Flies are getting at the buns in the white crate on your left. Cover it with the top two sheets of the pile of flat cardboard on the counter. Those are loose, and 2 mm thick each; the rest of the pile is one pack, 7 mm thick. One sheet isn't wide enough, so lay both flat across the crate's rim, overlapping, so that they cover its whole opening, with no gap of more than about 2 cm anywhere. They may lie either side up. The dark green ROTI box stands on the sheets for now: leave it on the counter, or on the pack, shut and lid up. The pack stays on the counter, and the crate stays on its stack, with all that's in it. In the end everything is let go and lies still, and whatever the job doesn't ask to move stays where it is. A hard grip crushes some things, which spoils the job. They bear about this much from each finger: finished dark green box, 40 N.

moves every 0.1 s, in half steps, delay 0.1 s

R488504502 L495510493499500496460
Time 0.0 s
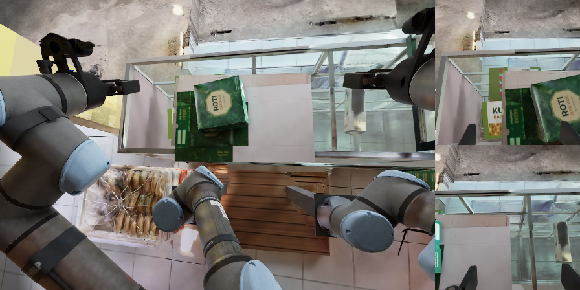C577 R567616303500588547600502497088 L419613309501587550600502496087

R474510503 L489518484499500492460
R448520507500498500500 L476542466499500482460
R426528509498496498500 L465560449499500472490
R397542512495484495500 L448590426499500458460
R371552516492472489500 L437612407499500445473
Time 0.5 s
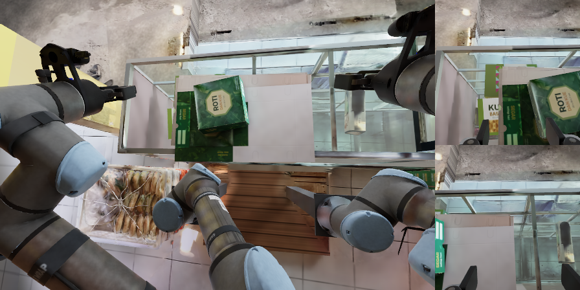C577 R560618303500588547600501498088 L415619305508587549600493496048

R341566520487456484500 L424632389499500435488
R319576521482442479500 L418644378499500427489
R301584523477430474500 L413650371501500423494
R289586525475422472500 L410654366500500419500
R283588526474416470500 L411656363500500417500
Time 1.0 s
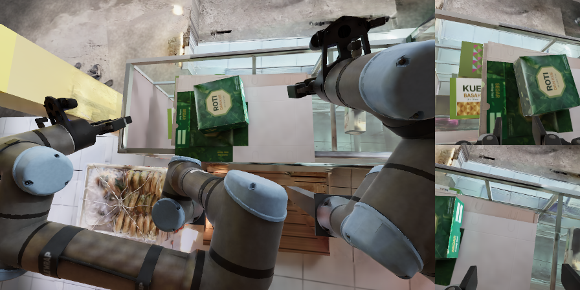C577 R535629307498592539597492524088 L403640287538580546591459496036

R279590526472412470500 L413660361500500417500
R279592526472410468500 L423668363499500415500
R277592527472410468500 L434676365499500413500
R277594527472410468500 L458688375499500413500
R277594527472410468500 L480698384497500411500
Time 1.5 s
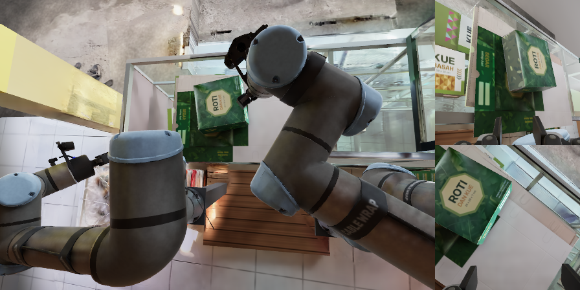C577 R502642311499597524573484566088 L390665267569557545565424497036

R279594526472410468500 L511706403497502413500
R279594526472412468500 L538712416497502413500
R283600526472414470500 L566704436496502419500
R287606525472418470500 L585696453497502425500
R299622521475424472500 L590670468497502436500
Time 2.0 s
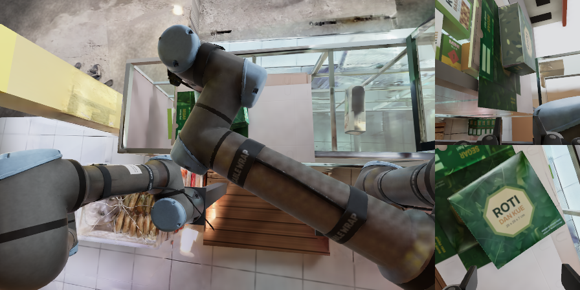C577 R470656315507599511534487593088 L393697254587523544526403499036

R310636519477428474500 L588648479497500446500
R332652515480436477500 L573612487499500460500
R350662512482444481500 L557584492499500470500
R377656507485454484500 L538552495499500482500
R401648505487462486500 L522530498500500488500
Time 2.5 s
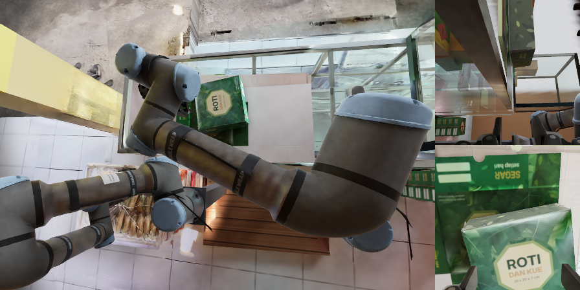C577 R444677318517598505499495600088 L404715251590502544503400500036

R427620503490472490500 L512516498499500494500
R449594501493480493500 L506508499
R467562500495488497500 L504504499
R480536500498492498500
R488520500
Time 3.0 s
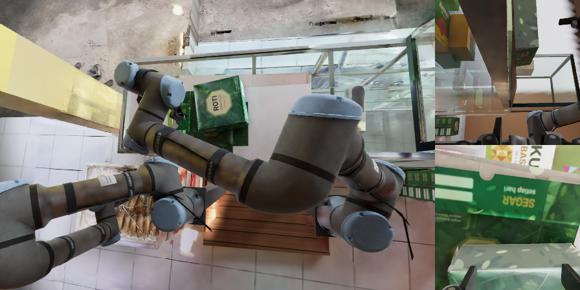C577 R435692318521598503487500599088 L405717251590500544500400500036

R494510499
R496504499
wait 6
R502516502
R502532502
R504566501
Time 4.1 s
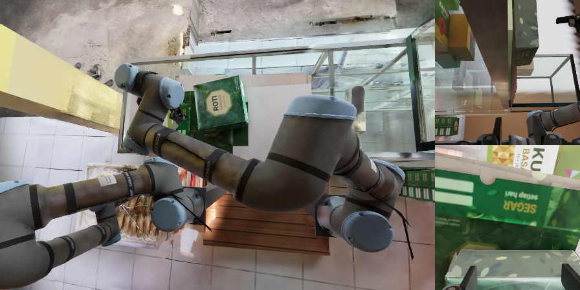C577 R434694318520598503486500599088 L405717251590500544500400500036

R508596501
R519610503
R529616503
R546590506
R558566508
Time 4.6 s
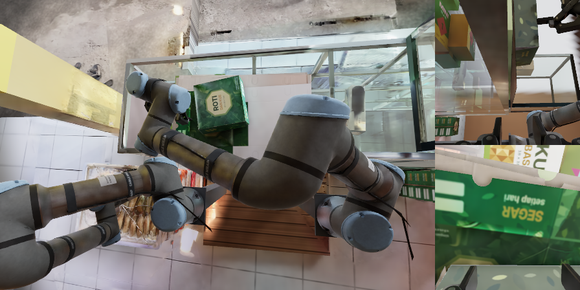C577 R437710319521598503486500599088 L405717251590500544500400500036

R585540508500502500500
R605518508500504500500
R625506509
R641502508500506500500
R650500508500506500500
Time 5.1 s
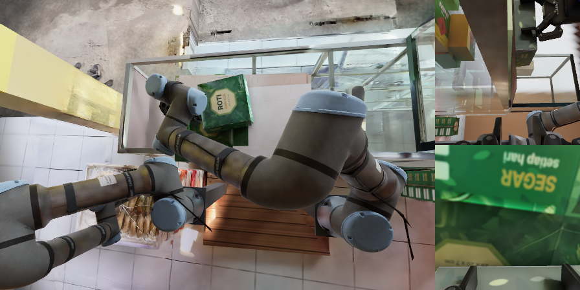C577 R452713320521598503487500599088 L405717251590500544500400500036

R656500509500506500500
R658498509500506500500
R660498509500506500500
R660498507500506500500
R660498507500506500500
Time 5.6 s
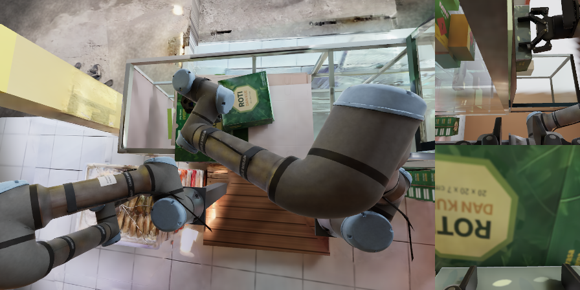C577 R473713321521598502490500600088 L405717251590500544500400500036

R660500507500506500500
R660500507500506500500
R660500507500506500500
R660498507500508500500
R658498507500508500500
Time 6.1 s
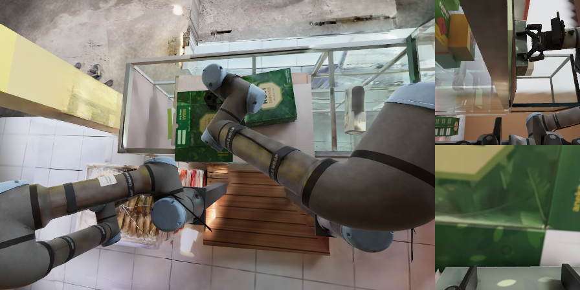C577 R496713322521598501493500600088 L405717251590500544500400500036

R656498507500506500500
R649500506500506500500
R643500507
R639500506500506500500
R637500506
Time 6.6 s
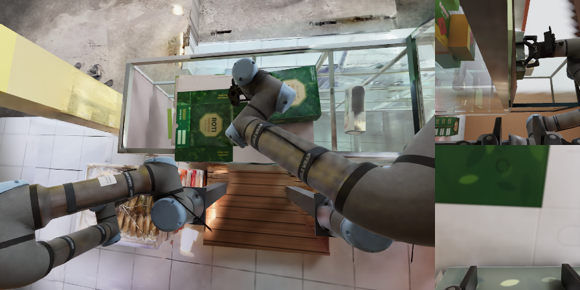C577 R519713324521598501496500600088 L405717251590500544500400500036

R635500505
R635500505500506500500
R635500505
R635500505500506500500
R635500505
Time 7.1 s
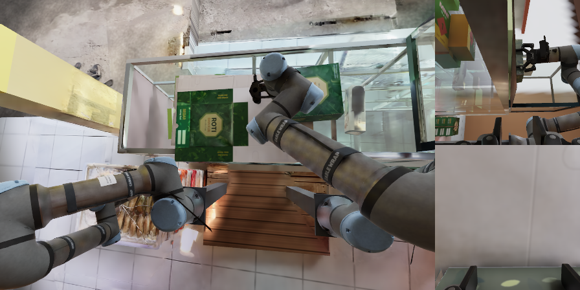C577 R538714325521598500499500600088 L405717251590500544500400500036

R635500505500506500500
R635498505
R633498505500506500500
R633498505
R631500506500506500500
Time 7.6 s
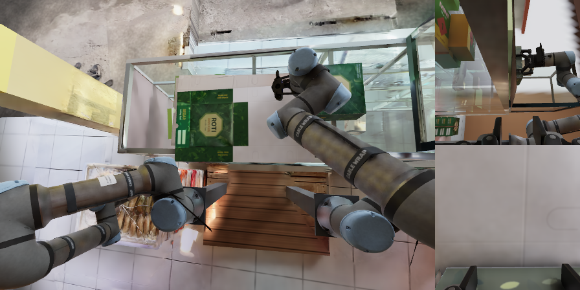C577 R558714326521598499502500600088 L405717251590500544500400500036

R612500503
R594500502
R565500501
R540500499
R522500500
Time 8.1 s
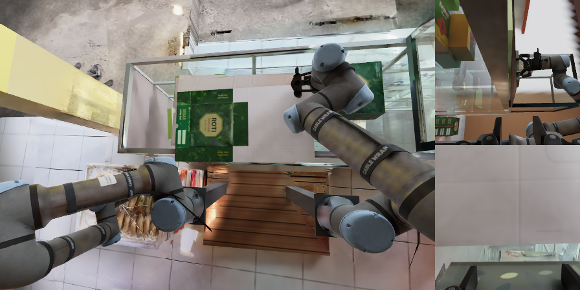C577 R573714327521598499503500600088 L405717251590500544500400500036

R512500498
R506498499
R504498497
R504498497
hold
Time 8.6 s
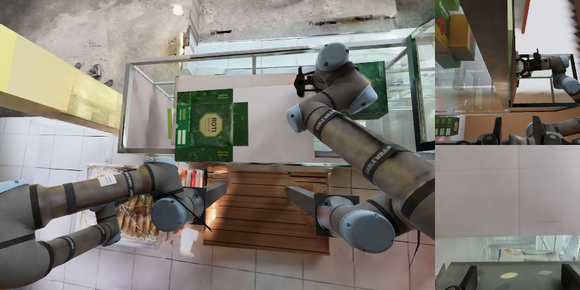C577 R574713327521598499504500600088 L405717251590500544500400500036

hold
hold
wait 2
R487498504500500500460
R473496507500500500460
R444492516500500502460
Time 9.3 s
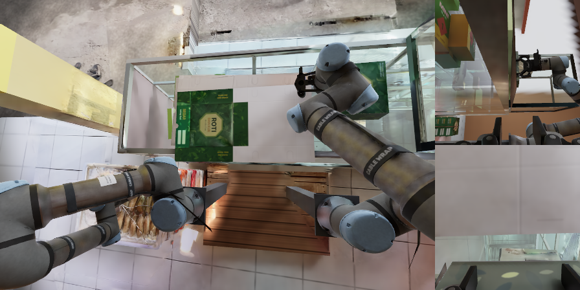C577 R573713327521598499504500600082 L405717251590500544500400500036

R419488522501500504490
R384486532503500516460
R357486541502502524460
R327490555505502542460
R304492565507502554460
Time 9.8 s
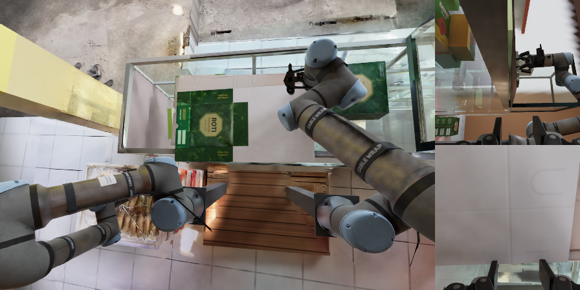C577 R559711331515599500504500600039 L405717251590500544500400500036

R289494571507502566461
R278494575508502572475
R274494576509502576489
R272494576509502578493
R276494576509502578500
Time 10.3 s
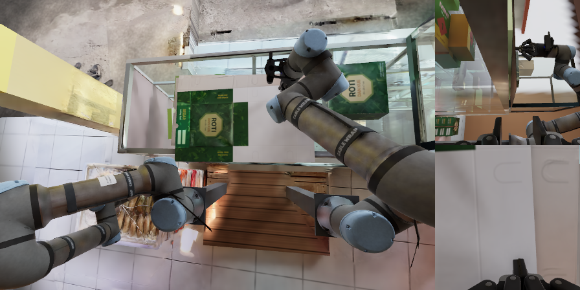C577 R527711341480598504506497600000 L405717251590500544500400500036

R279494573509500576500
R297494568508500570500
R314494561507500564500
R350508549505500552500
R379520539505500542500
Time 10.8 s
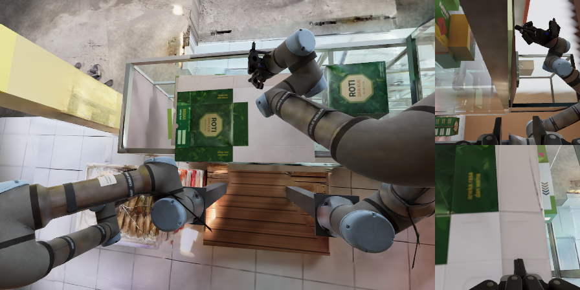C577 R496710352446584509508495600000 L405717251590500544500400500036

R419528526503500528500
R448532515503500518500
R471528509502500510500
R485522505
R490516502
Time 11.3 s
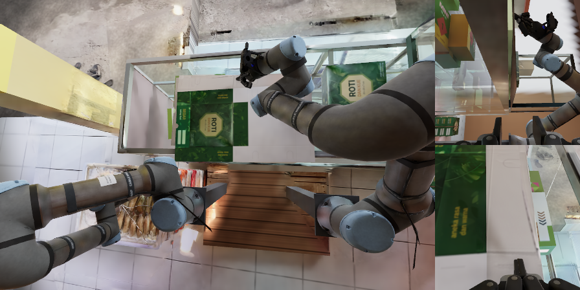C577 R487714355437577510509495599000 L405717251590500544500400500036

R494514501
R496512501
R496510501
R496510501
R498510500
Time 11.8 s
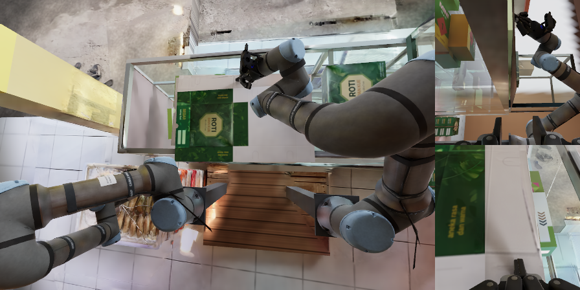C577 R486716355436576510509494599000 L405717251590500544500400500036

R498510500
R500510498
R500510498
R500510498
R500510498
R500510498
R500510498
R500510498
R500510498
R500510498
R500510498
R500510498
R502510498
R502502498
R502496498
R500488502
R501480506
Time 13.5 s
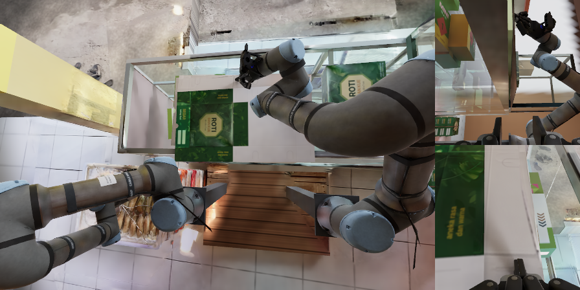C577 R486716355436576510509494599000 L405717251590500544500400500036

R501484518
R499488531
R498496525
R499506516
R499510504
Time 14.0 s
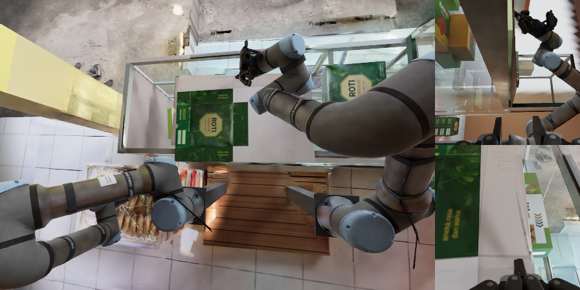C577 R486714358436577510509495599000 L405717251590500544500400500036

R499510496
R499506492
R498504488
R498504486
R498502486
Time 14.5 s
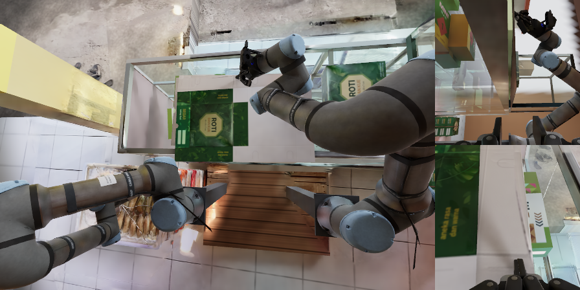C577 R486715357436577510509495599000 L405717251590500544500400500036

R498500486
R498498486
R498498486
R498498488
R498498488
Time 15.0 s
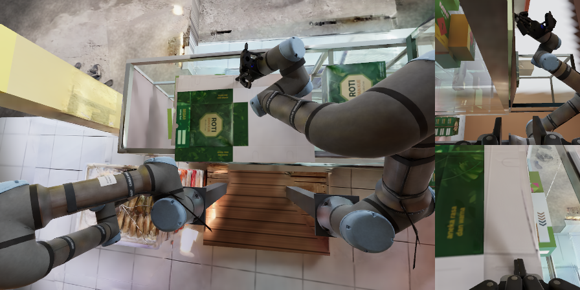C577 R486715355436577510509495599000 L405717251590500544500400500036

R498498488
R498498490
R497498494
R497500496
hold
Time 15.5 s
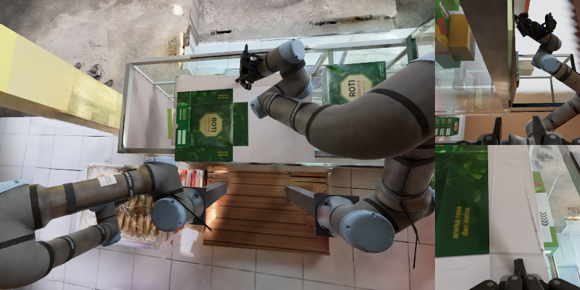C577 R486715354436577510509495599000 L405717251590500544500400500036

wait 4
R501500496
R501502492
R500502486
R499502484
R499500482
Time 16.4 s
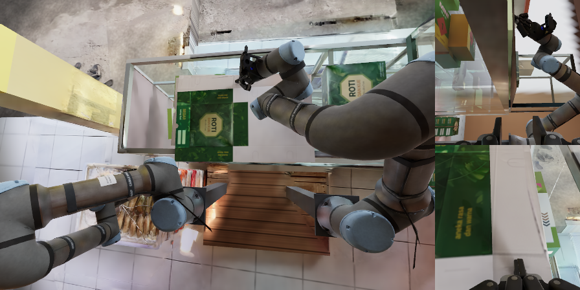C577 R486715352436576510509495599000 L405717251590500544500400500036

R501502482
R501500482
R500500480
R500500480
R499500480
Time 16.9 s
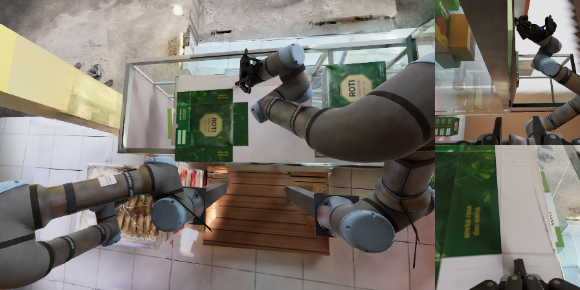C577 R486716349436576510509495599000 L405717251590500544500400500036

R499500480
R498500478
R500500478
R500500478
R500500478
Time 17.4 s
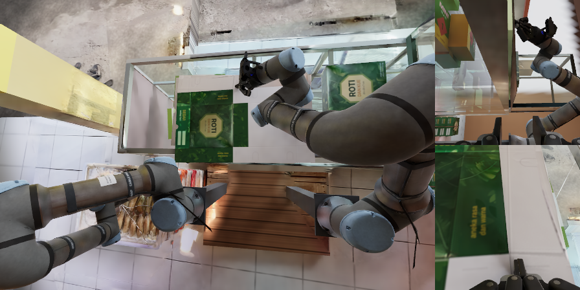C577 R486716346436576510509495599000 L405717251590500544500400500036

R500500478
R500500478
R500500478
R500500478
R500500478
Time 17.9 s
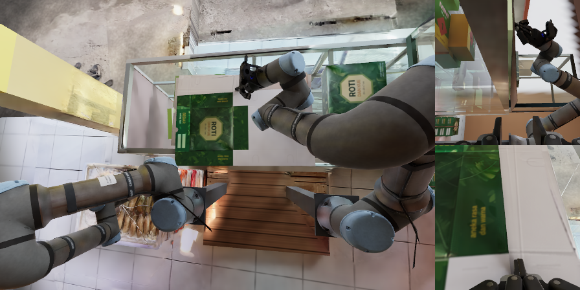C577 R486716343436576510509495599000 L405717251590500544500400500036

R499500480
R499500482
R500500486
R500500490
R501500494
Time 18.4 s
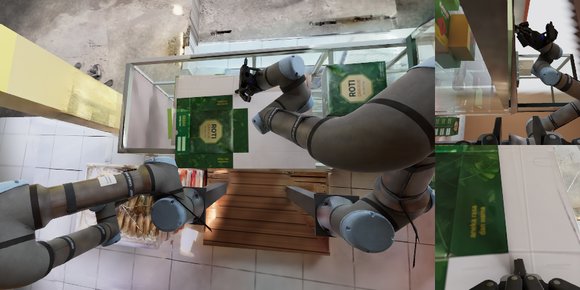C577 R485716341436576510509495599000 L405717251590500544500400500036

hold
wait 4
R500490510 L513498504500498500500
R501482518 L528498507500494500500
R499466543 L547496516500492500500
R497452563 L565496523500490500500
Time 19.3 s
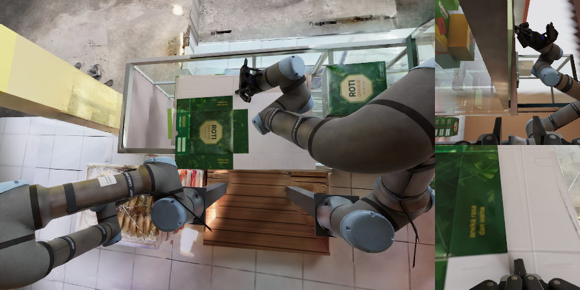C577 R486715341436577510509495599000 L407717251589500545500400500036

R491440597 L570496528500492500500
R485430624 L570496530500494500500
R481426645 L566498531
R479426656 L562498532
R481434645 L556498529
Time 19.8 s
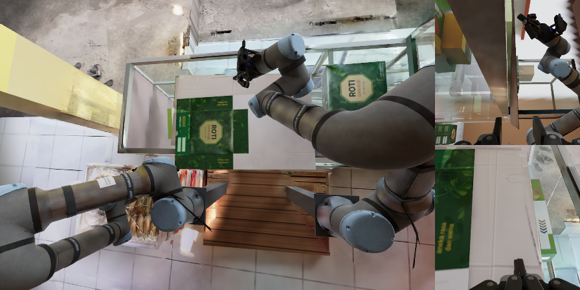C577 R484705358436576510509494599000 L417717256588500548500400500036

R482442631 L550498528
R488456604 L536500520
R489466579 L523500514
R493480552 L514500508
R495488531 L507500505
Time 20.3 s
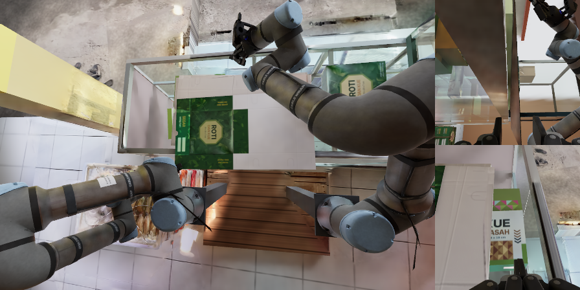C577 R481697374436576510509495599000 L423717259588500548500400500036

R499494516 L504500501
R499498508
R501500504
hold
hold
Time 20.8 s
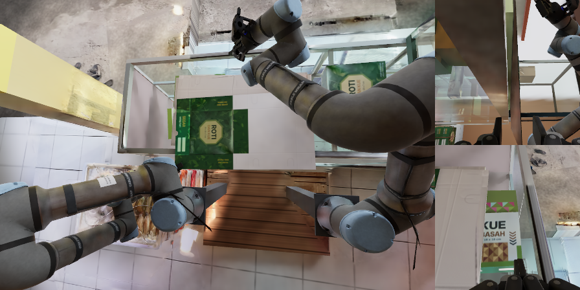C577 R481697376436576510509495599000 L424717259588500548500400500036

hold
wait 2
L498500500500500500464
L498500500500500500464
L498500500500500500464
hold
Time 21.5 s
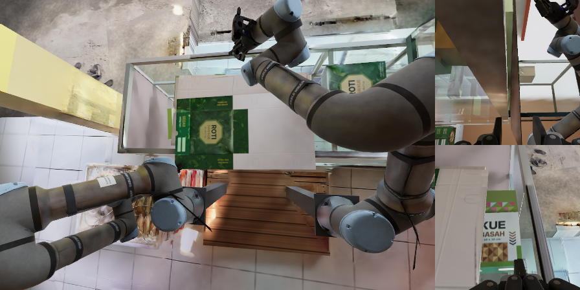C577 R481697376436576510509495599000 L424717259588500548500400500027

L500500500500500500473
L500500500500500500488
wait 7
L500492500
L500482500
L500468500
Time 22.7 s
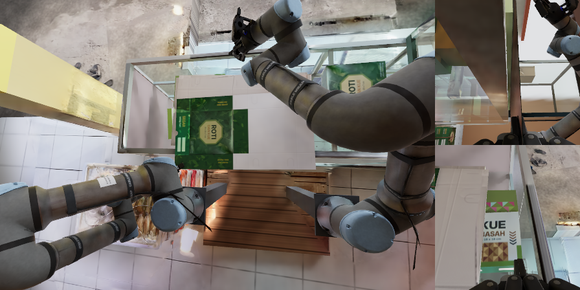C577 R481697376436576510509495599000 L424716259588500548500400500003

L500454502
L500454502
L502458502
L502470502
L502480500
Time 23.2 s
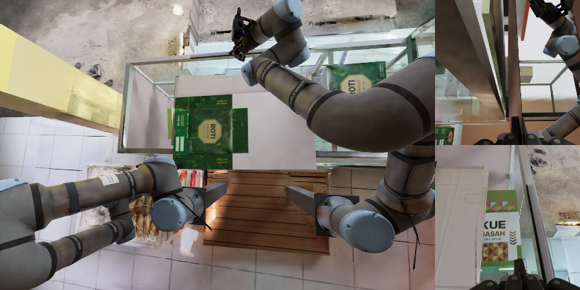C577 R481697376436576510509495599000 L424710259588500548500400500003

L500488500
L500494500
hold
hold
hold
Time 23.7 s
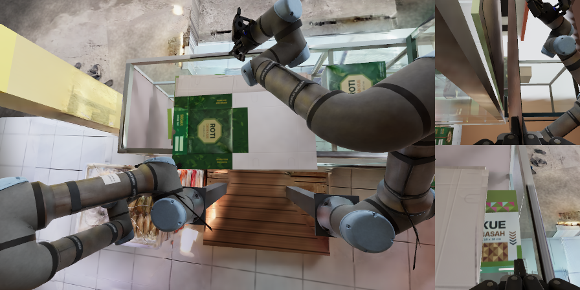C577 R481697376436576510509495599000 L423709259588500548500400500003

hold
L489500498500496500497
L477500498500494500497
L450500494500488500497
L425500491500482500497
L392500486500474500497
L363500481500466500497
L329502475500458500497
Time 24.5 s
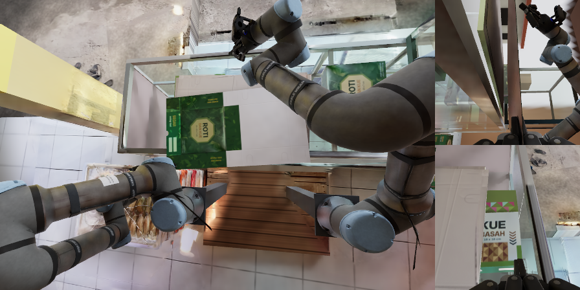C577 R481697376436576510509495599000 L414709258583500555500400500003

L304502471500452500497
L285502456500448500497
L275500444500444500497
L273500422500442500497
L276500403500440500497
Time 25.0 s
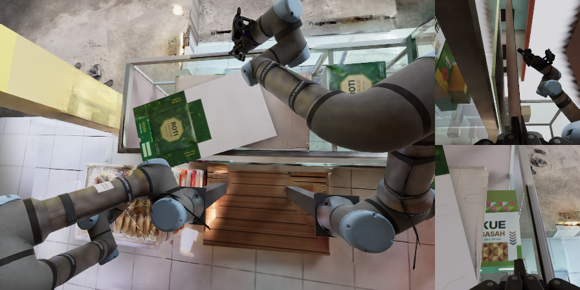C577 R481697376436576510509495599000 L383709252566500575500400500000

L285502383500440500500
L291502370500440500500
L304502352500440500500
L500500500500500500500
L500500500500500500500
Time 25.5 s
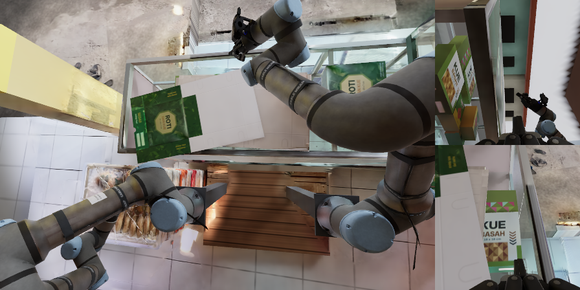C577 R481697376436576510509495599000 L354709236542500591500400500000

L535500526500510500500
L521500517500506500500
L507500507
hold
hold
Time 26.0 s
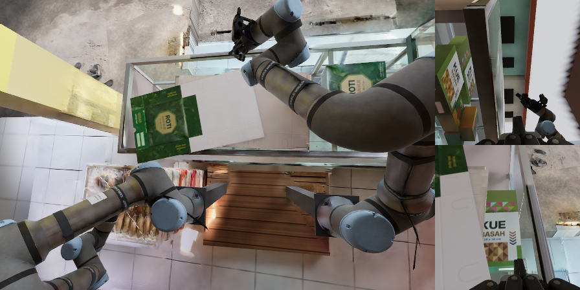C577 R481697376436576510509495599000 L358709239545500589499400500000

hold
hold
L501506508500508500536
L503510518500514500536
L505520538500530500536
L508528557500542500536
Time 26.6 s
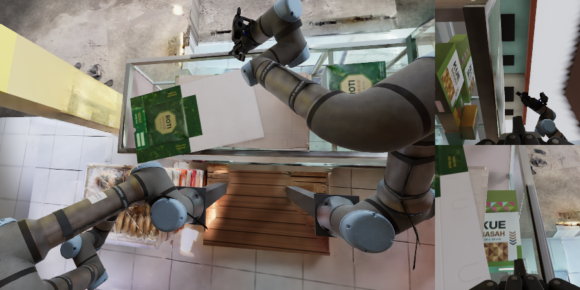C577 R481697376436576510509495599000 L358710241550500586500400500017

L512536579500558500526
L517542595500568500511
L527540599500564500500
L537536595500556500500
L547526581500540500500
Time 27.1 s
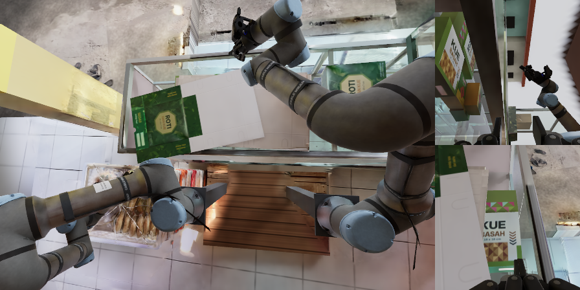C577 R481697376436576510509495599000 L360715253572500569500400500036

L553518570500526500500
L555510557500514500500
L558506551500506500500
L557502545
L554500541
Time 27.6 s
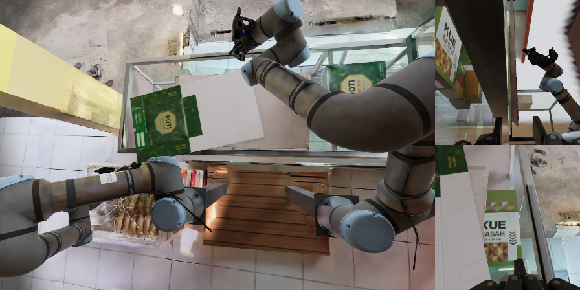C577 R481697376436576510509495599000 L368717262579500561500400500036

L545500535
L538500530
L531500525
L528500521
L519500515
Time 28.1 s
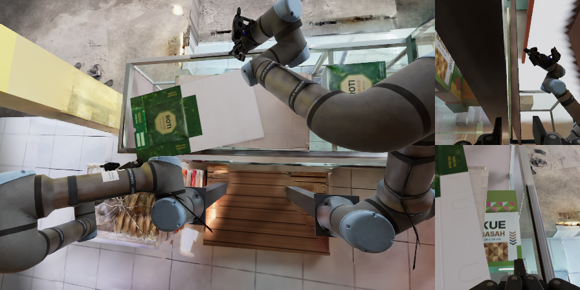C577 R481697376436576510509495599000 L375717267579500561500400500036

L514500510
L507500505
L503500504
hold
hold
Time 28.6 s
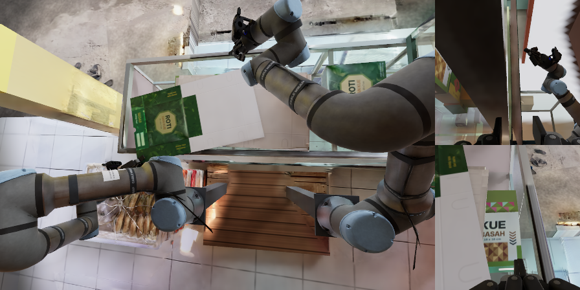C577 R481697376436576510509495599000 L376717268579500561500400500036

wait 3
L500500498500500500464
L500500498500500500464
L500500498500500500464
hold
L500500500500500500474
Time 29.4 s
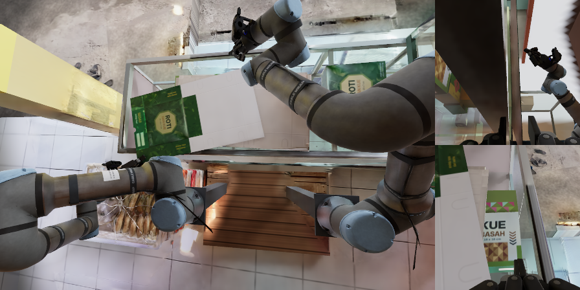C577 R481697376436576510509495599000 L376717268579500561500400500011

L500500500500500500489
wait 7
L500492500
L500484498
L499468496
L501456496
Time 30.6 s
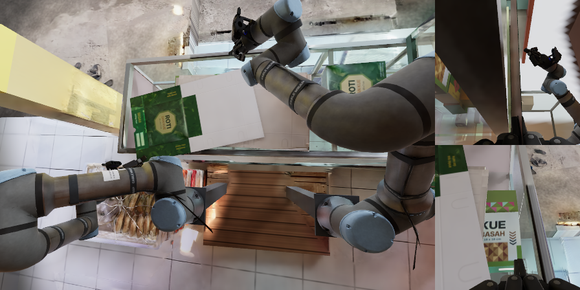C577 R481697376436576510509495599000 L376715268579501561500400500003

L501454496
L501458496
L501470496
L502480498
L502490498
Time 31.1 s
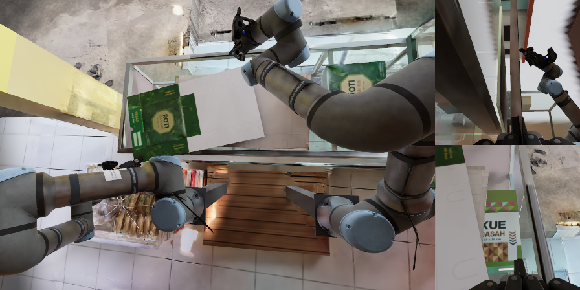C577 R481697376436576510509495599000 L376710268579501561500400500003

L502494500
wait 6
L491500493
L484500489502496500497
L467502475502492500497
L453502466500486500497
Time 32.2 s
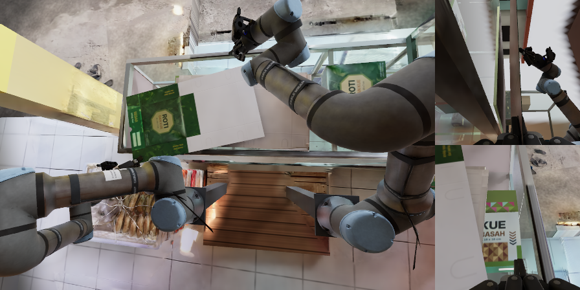C577 R481697376436576510509495599000 L375709267579500561500400500003

L433502451500480500497
L418502439500476500497
L397502423500470500497
L381502411500464498497
L365502392500458498497
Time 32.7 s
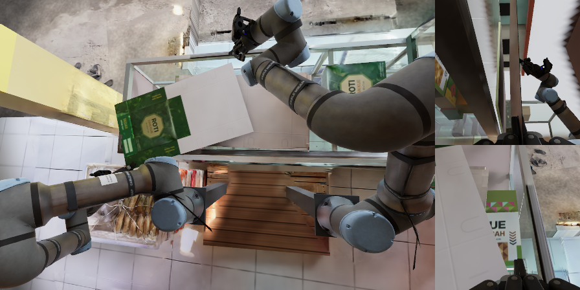C577 R481697376436576510509495599000 L364709258571500570500400500003

L355502377500454500497
L354502361500450500497
L354502351500448500497
L362502339500448500497
L369502332500446500497
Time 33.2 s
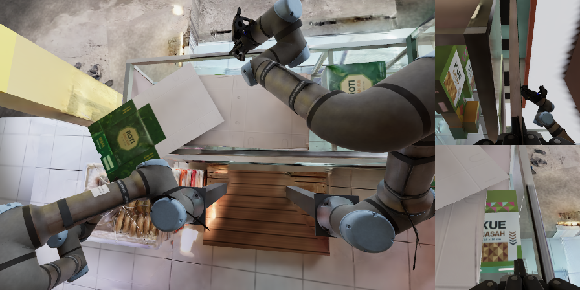C577 R481697376436576510509495599000 L340709237549500587500400500003

L380502322500446500497
L389502316500446500497
L402502310500448500497
L411502304500448500497
R500508500 L424502300500448500497
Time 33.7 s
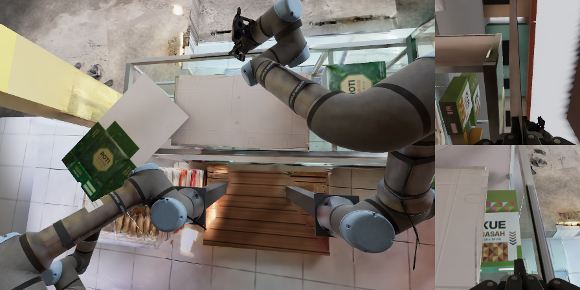C577 R481697376436576510509495599000 L325709212526500596500400500003

R500518498 L434502294500448500497
R499536496 L445502292500450500497
R499552494 L453502289500450500497
R499566492 L465502289502452500497
R498574490 L475502287502452500497
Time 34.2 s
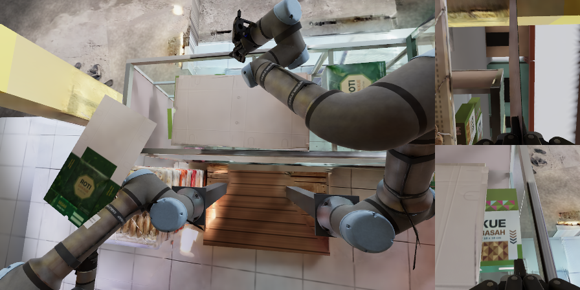C577 R481701376436576510509495599000 L316709182500500600500400500003

R498578490 L489502287502452500497
R500578490 L499504285500452500497
R500570490 L508506288500454500497
R500560490 L514510288500454500497
R500546490 L517536304500458500497
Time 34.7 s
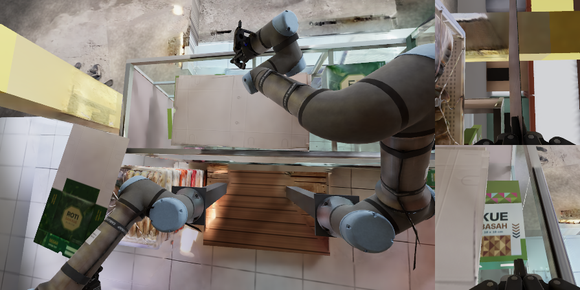C577 R481712375436576510509495599000 L315709150476500597500400500003

R498534490 L517562320500462500497
R498522488 L514600361500470500497
R498514488 L511628399500478500497
R500508488 L507646436500486500497
R500506486 L504658463500492500497
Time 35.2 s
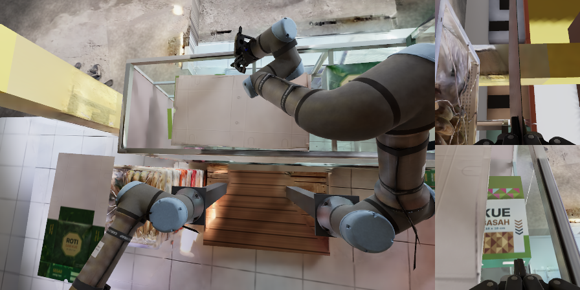C577 R481716373436576510509495599000 L317721128460500592500400500003

R500504486 L501652482
R500500486 L501646492
R498498488 L499624496
R498496488 L500606498
R498496488 L498588500
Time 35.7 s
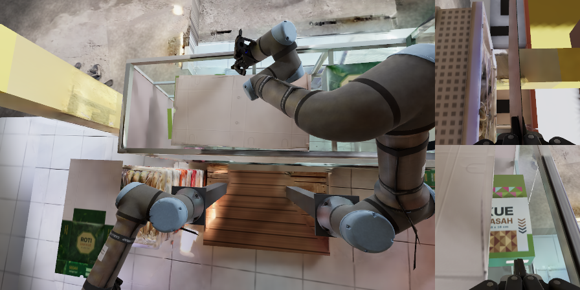C577 R481717371436577510509495599000 L317742125459500591500400500003

R498496488 L498574500
R498496488 L498560500
R498496488 L498548500
R498496490 L500534500
R499496494 L500522500
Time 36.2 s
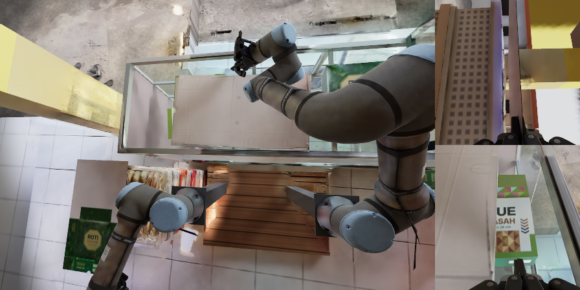C577 R481716369436577510509495599000 L317751125459500591500400500003

R499498496 L500514500
L500510500
L500506500
L498504500
L498502500
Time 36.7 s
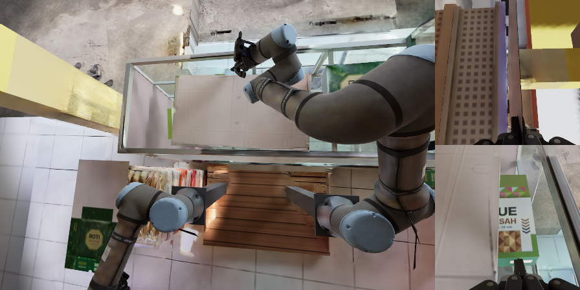C577 R481716369436576510509495599000 L317753125459500591500400500003

L498502500
hold
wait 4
R499500496 L500500502500500500533
R501500492 L500500500500500500533
R500500488 L502502500500500500533
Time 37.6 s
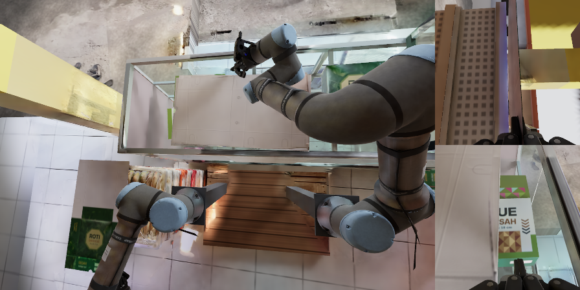C577 R481716369436576510509495599000 L317753125459500591500400500003

R499500484 L502502500500500500533
R499500482 L508502486500500500525
R499500482 L514502473500500500509
R499500480 L525502447
R500500480 L537502422
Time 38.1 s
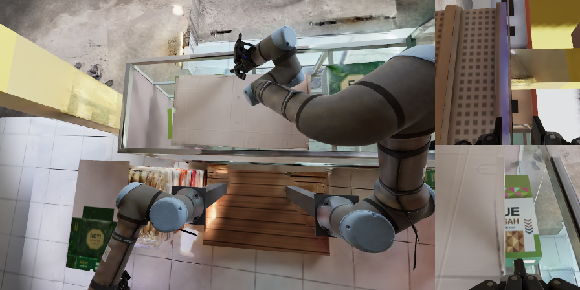C577 R481716366436576510509495599000 L318753123459500591500400500036

R500500480 L543486409
R500500480 L546470401
R499500480 L538420418
R499500480 L530374438
R499500482 L521354458
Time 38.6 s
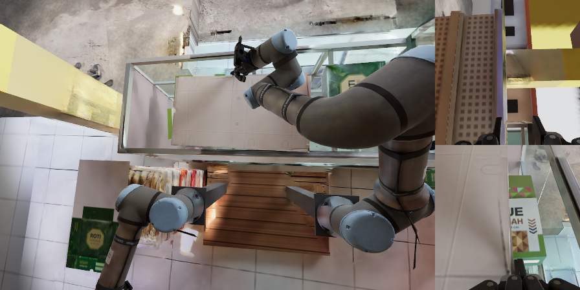C577 R481716363436576510509495599000 L323749111459499591500400499036

R499500482 L515342469
R500500488 L511366482
R501500492 L508392488
R501502494 L505428493
L503456495
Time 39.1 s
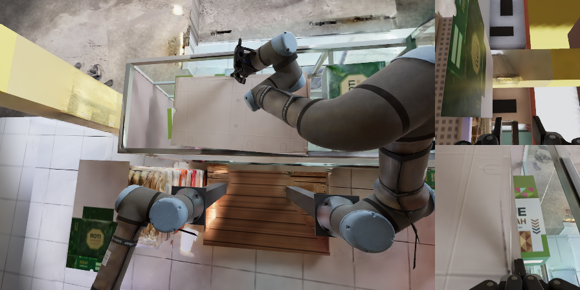C577 R480716361436576510509495599000 L325728108459500591500400500036

L503476495
L504486497
L504492497
L502494498
hold
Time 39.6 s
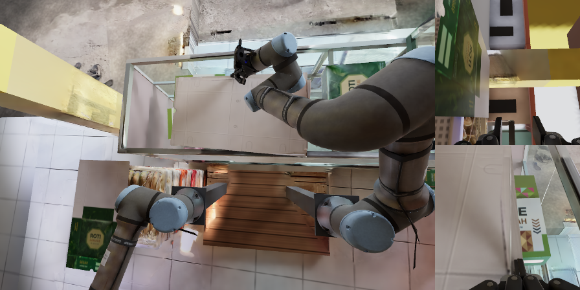C577 R481716361436576510509495599000 L325726107459500591500400500036

hold
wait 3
R495500497 L506502513500504500500
R489500494500498500500 L513500526500508500500
R480500487 L528500556500516500500
R473500482500494500500 L538496581500522500500
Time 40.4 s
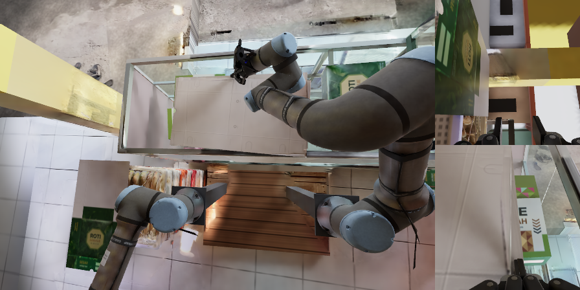C577 R480716361436576510509495599000 L326725109460500592500400500036

R463500476500492500500 L557494620500532500500
R456498471500490500500 L572492648500540500500
R447498463500490500500 L586490676500548500500
R439498456500488500500 L595490695500554500500
R433498451500488500500 L601488706500556500500
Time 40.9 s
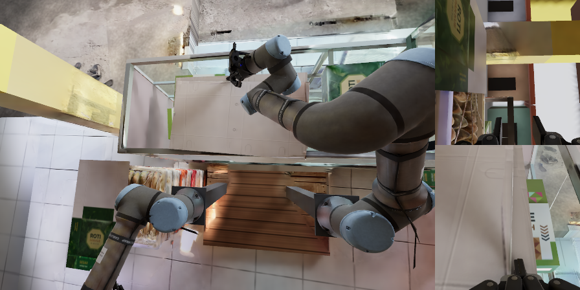C577 R474716356436577507505495600000 L336724129478500598500400500036

R430498447500486500500 L606488711500560500500
R432498447500486500500 L608488713500560500500
R434498449500486500500 L609488715500562500500
R441498451500488500500 L609488715500562500500
R445498455500490500500 L609488715500564500500
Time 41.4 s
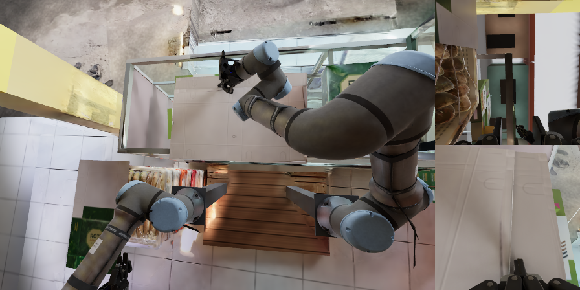C577 R464716349436577502498495600000 L352723160509500600500400500036

R455498461500490500500 L610486712500564500500
R462498468500492500500 L610486712500564500500
R472498477500494500500 L610486712500564500500
R478498481 L610488712500564500500
R484498489 L610488712500562500500
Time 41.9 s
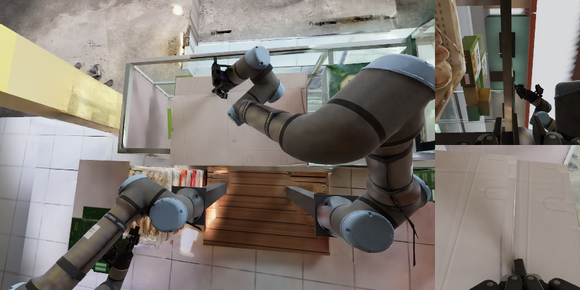C577 R458716343436577500494495600000 L367721192541500591500400500036

R491498493 L612488710500562500500
R493498497 L612488710500562500500
R496498499 L612486710500562500500
L608486702500560500500
L605488695500556500500
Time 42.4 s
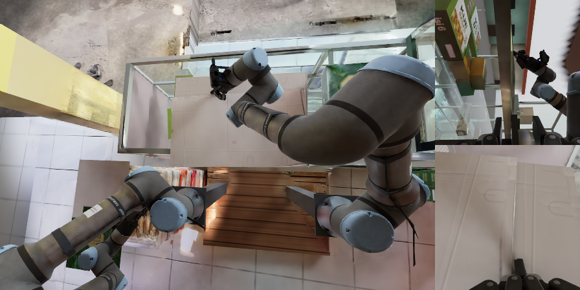C577 R457716342436577499493495600000 L383719224568500573500400500036

L593490671500548500500
L581490648500542500500
L565492615500532500500
L550494591500524500500
L535496559500516500500
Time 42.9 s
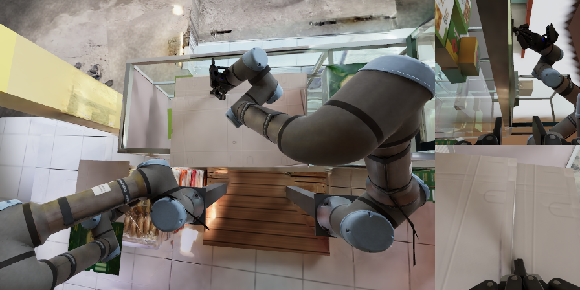C577 R457716342436577499493495600000 L395717246583500556500400500036

L521498537500510500500
L512500520
L506500511
L503500506
L503500504
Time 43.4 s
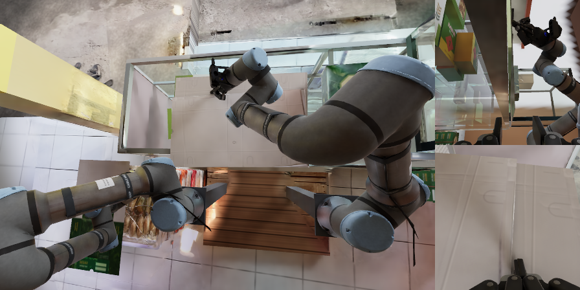C577 R457716343436577499493495600000 L397717251585500553500400500036

hold
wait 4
R508490509 L511500504
R516480520 L522500510
R529446536 L540500519
R539416548 L556500529
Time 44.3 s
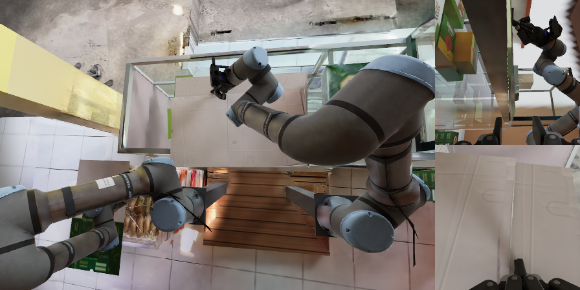C577 R458714345436577499493495600000 L400717252585500552500400500036

R541388550 L563500534
R539372548 L567500537
R531384539 L563500536
R524402530 L559500534
R516432520 L554500531
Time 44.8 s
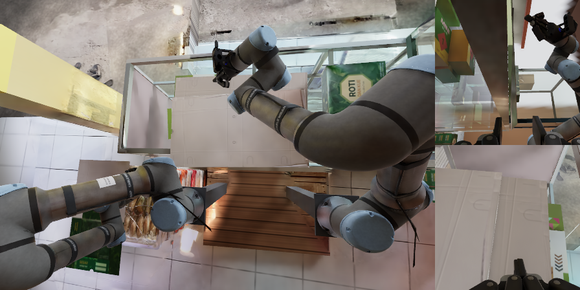C577 R463699351436577499493495600000 L409717257585500552500400500036

R510458510 L550500532
R505476505 L545500527
R502488502 L541500525
R500492502 L529500517
R500496500 L518500511
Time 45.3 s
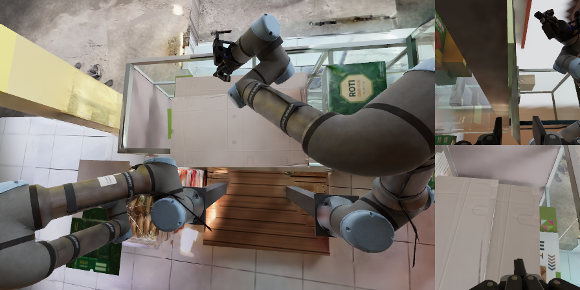C577 R465694352436577499493495600000 L416717261585500552500400500036

L509500507
L505500503
hold
hold
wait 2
L500500500500500500464
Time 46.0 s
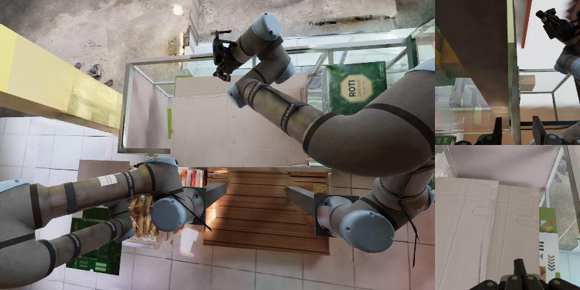C577 R465693352436577499493495600000 L417717262585500552500400500036

L500500500500500500464
L500500500500500500464
hold
L500500500500500500473
L500500500500500500489
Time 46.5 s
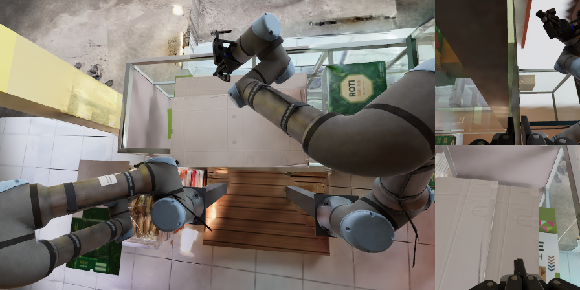C577 R465693352436577499493495600000 L417717262585500552500400500003

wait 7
L500490500
L500480500
L500464500
L500452500
L500452500
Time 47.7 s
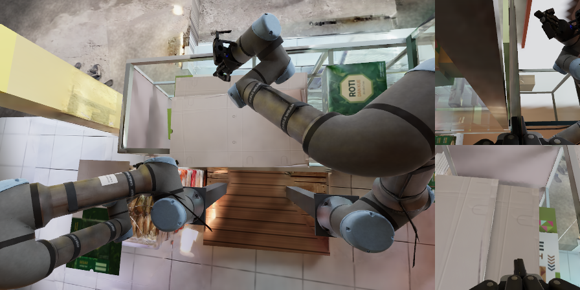C577 R465693352436577499493495600000 L417715262585500552500400500003

L500456500
L500468500
L500480500
L500488500
L500494500
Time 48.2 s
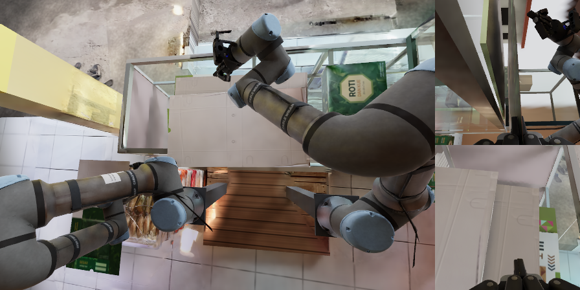C577 R465694352436577499493495600000 L417709262585500552500400500003

hold
hold
hold
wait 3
R500500500500500500540 L491500495500496500497
R500498500500500500540 L480500491
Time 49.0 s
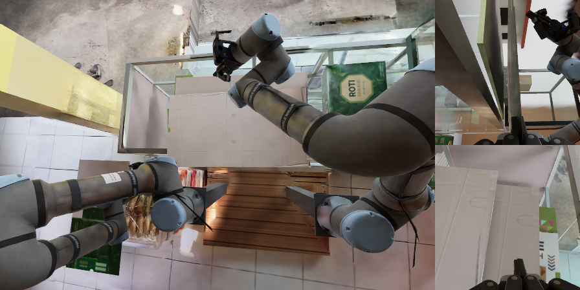C577 R465694352436577499493495600000 L417709262585500552500400500003

R500498500500500500540 L456500481500488500497
R500500500500500500540 L434500471500482500497
R500500500500500500540 L403500458500474500497
R500498500500500502540 L379500446500468500497
R500498502500500502540 L350502431500458500497
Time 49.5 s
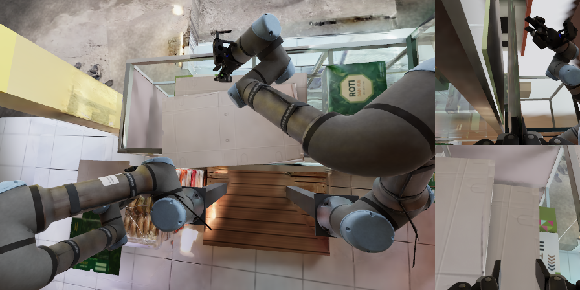C577 R465694352436577499493495600044 L406709258579500561500400500003

R498498500500500502540 L325502419500452500497
R500500500500500500539 L313502397500446500497
R500502500500500500525 L308500379500442500497
R502502500500500500511 L320500353500440500497
R502502500500500500508 L333500334500438500497
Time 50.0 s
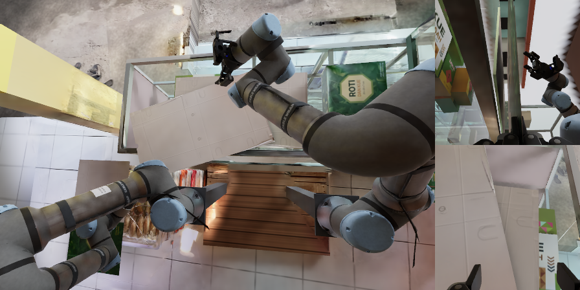C577 R464693352435576499493495600086 L381709245562500578500400500003

L350500315500438500497
L366502302500436500497
L386502288500436500497
L405502279500436500497
L431502270500438500497
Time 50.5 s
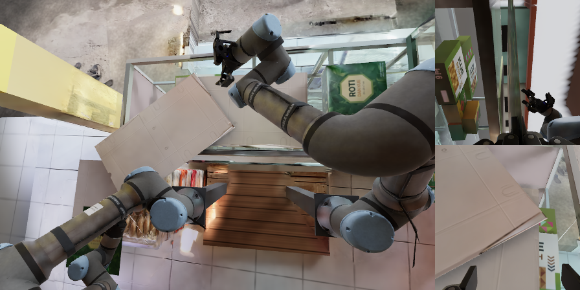C577 R465693352435576499493495600088 L360709217534500594500400500003

L453502265500438500497
L476500260500440500497
L493500260500440500497
L513500260500440500497
L531502261500440500497
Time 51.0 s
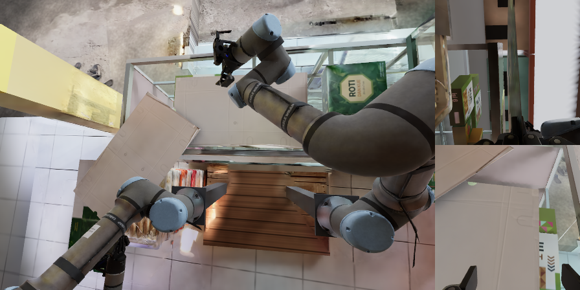C577 R465693352435576499493495600088 L354709181503500600500400500003

L555502267502442500497
L576502274502442500497
L594502281500444500497
L607504286500444500497
L609524300500448500497
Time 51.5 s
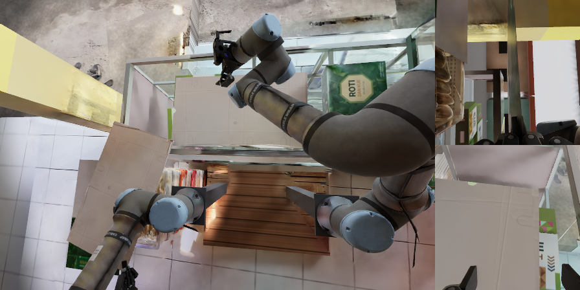C577 R465693352435576499493495600088 L364709147473500596500400500003

L607544313500452500497
L590582350500462500497
L571614384500470500497
L548638425500480500497
L529652456500488500497
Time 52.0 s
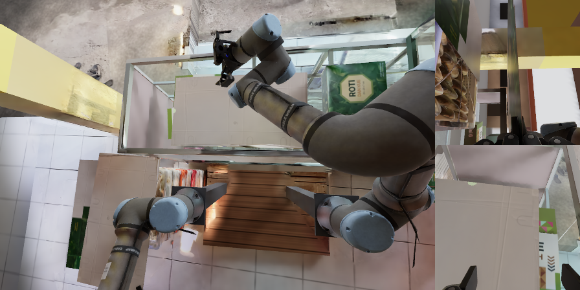C577 R465693352435576499493495600088 L377721123453500588500400500003

L516656477500494500497
L508656488
L503638495
L502620498
L502596500
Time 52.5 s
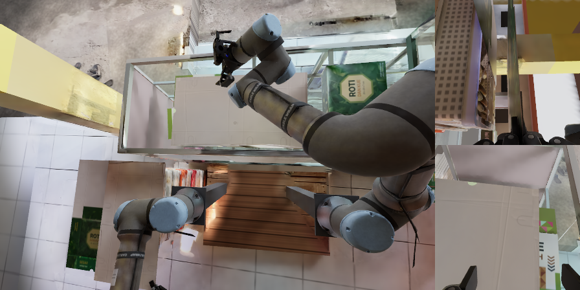C577 R465693352435576499493495600088 L379741121451500587500400500003

L502578500
L502562500
L502552500
L502536500
L500524500
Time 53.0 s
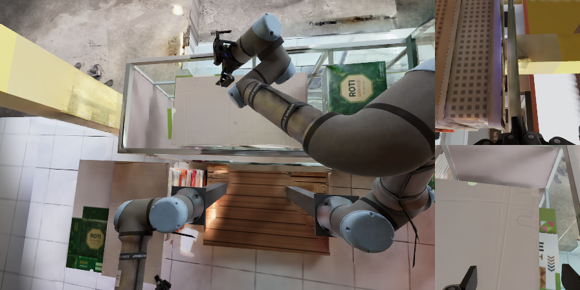C577 R465693352435576499493495600088 L379751121451500587500400500003

L500514500
L500510500
L500506498
L502506498
L502504498
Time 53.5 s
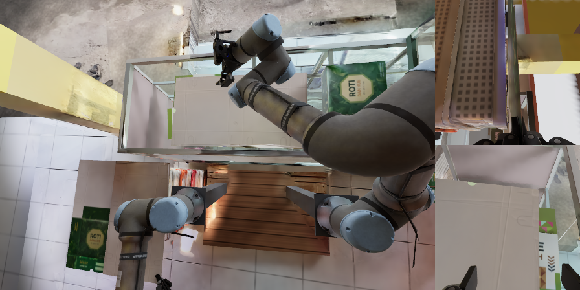C577 R465693352435576499493495600088 L379752121451500587500400500003

hold
hold
hold
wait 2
L500500502500500500540
L500500502500500500540
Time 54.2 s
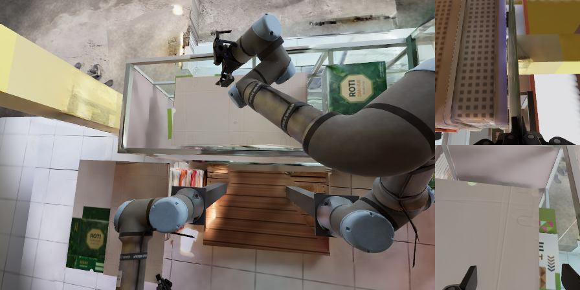C577 R465693352435576499493495600088 L379753121451500587500400500003

L500502502500500500540
L498502502500500500540
L505502491500500500540
L512502478500500500540
L525502455500500500540
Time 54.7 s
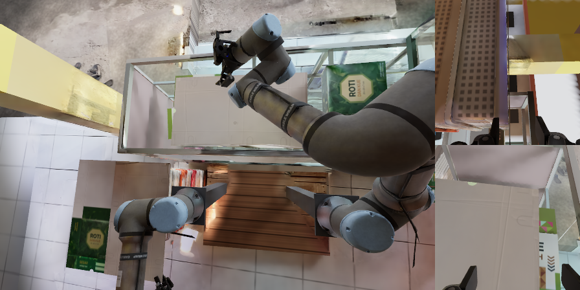C577 R465693352435576499493495600088 L380753120451500587500400500045

L537500435500500500540
L547496419500500500540
L553490408500500500528
L547462419500500500513
L537438433500500500505
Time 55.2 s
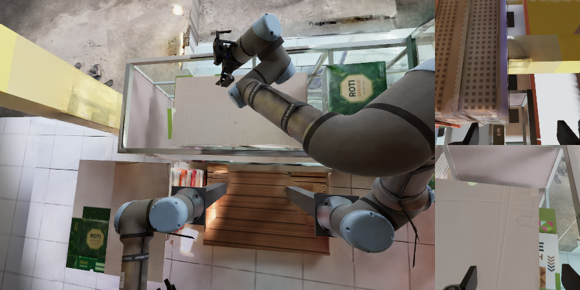C577 R465693352435576499493495600088 L386752109451500587500400500086

L526432453
L517434469
L511450480
L506468489
L503480493
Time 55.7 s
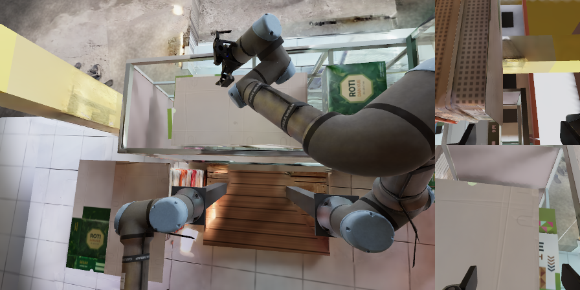C577 R465693352435576499493495600088 L389744104451500587500400500087

L501488496
L499492496
L500496498
hold
hold
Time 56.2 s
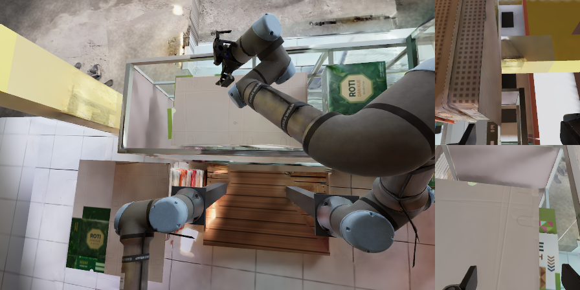C577 R465693352435576499493495600088 L389742104451500587500400500087

hold
hold
hold
hold
hold
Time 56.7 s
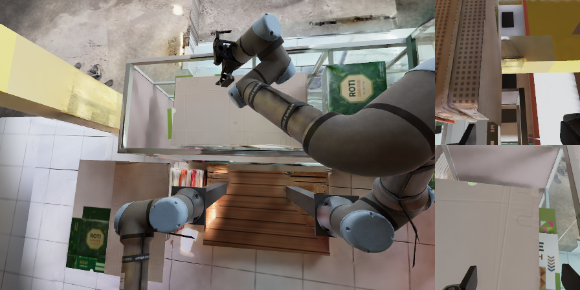C577 R465693352435576499493495600088 L389742104451500587500400500087

hold
hold
hold
hold
hold
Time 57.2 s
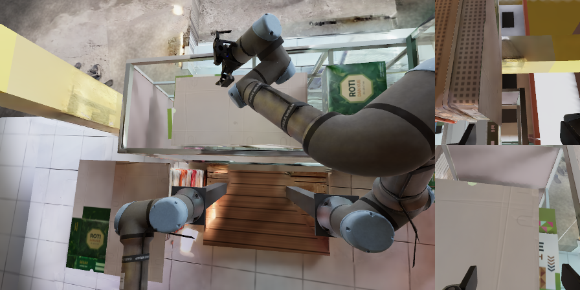C577 R465693352435576499493495600088 L389743104451500587500400500087

hold
hold
hold
hold
hold
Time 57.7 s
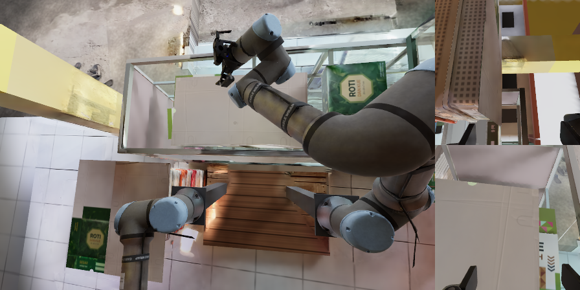C577 R465693352435576499493495600088 L389743104451500587500400500087

done
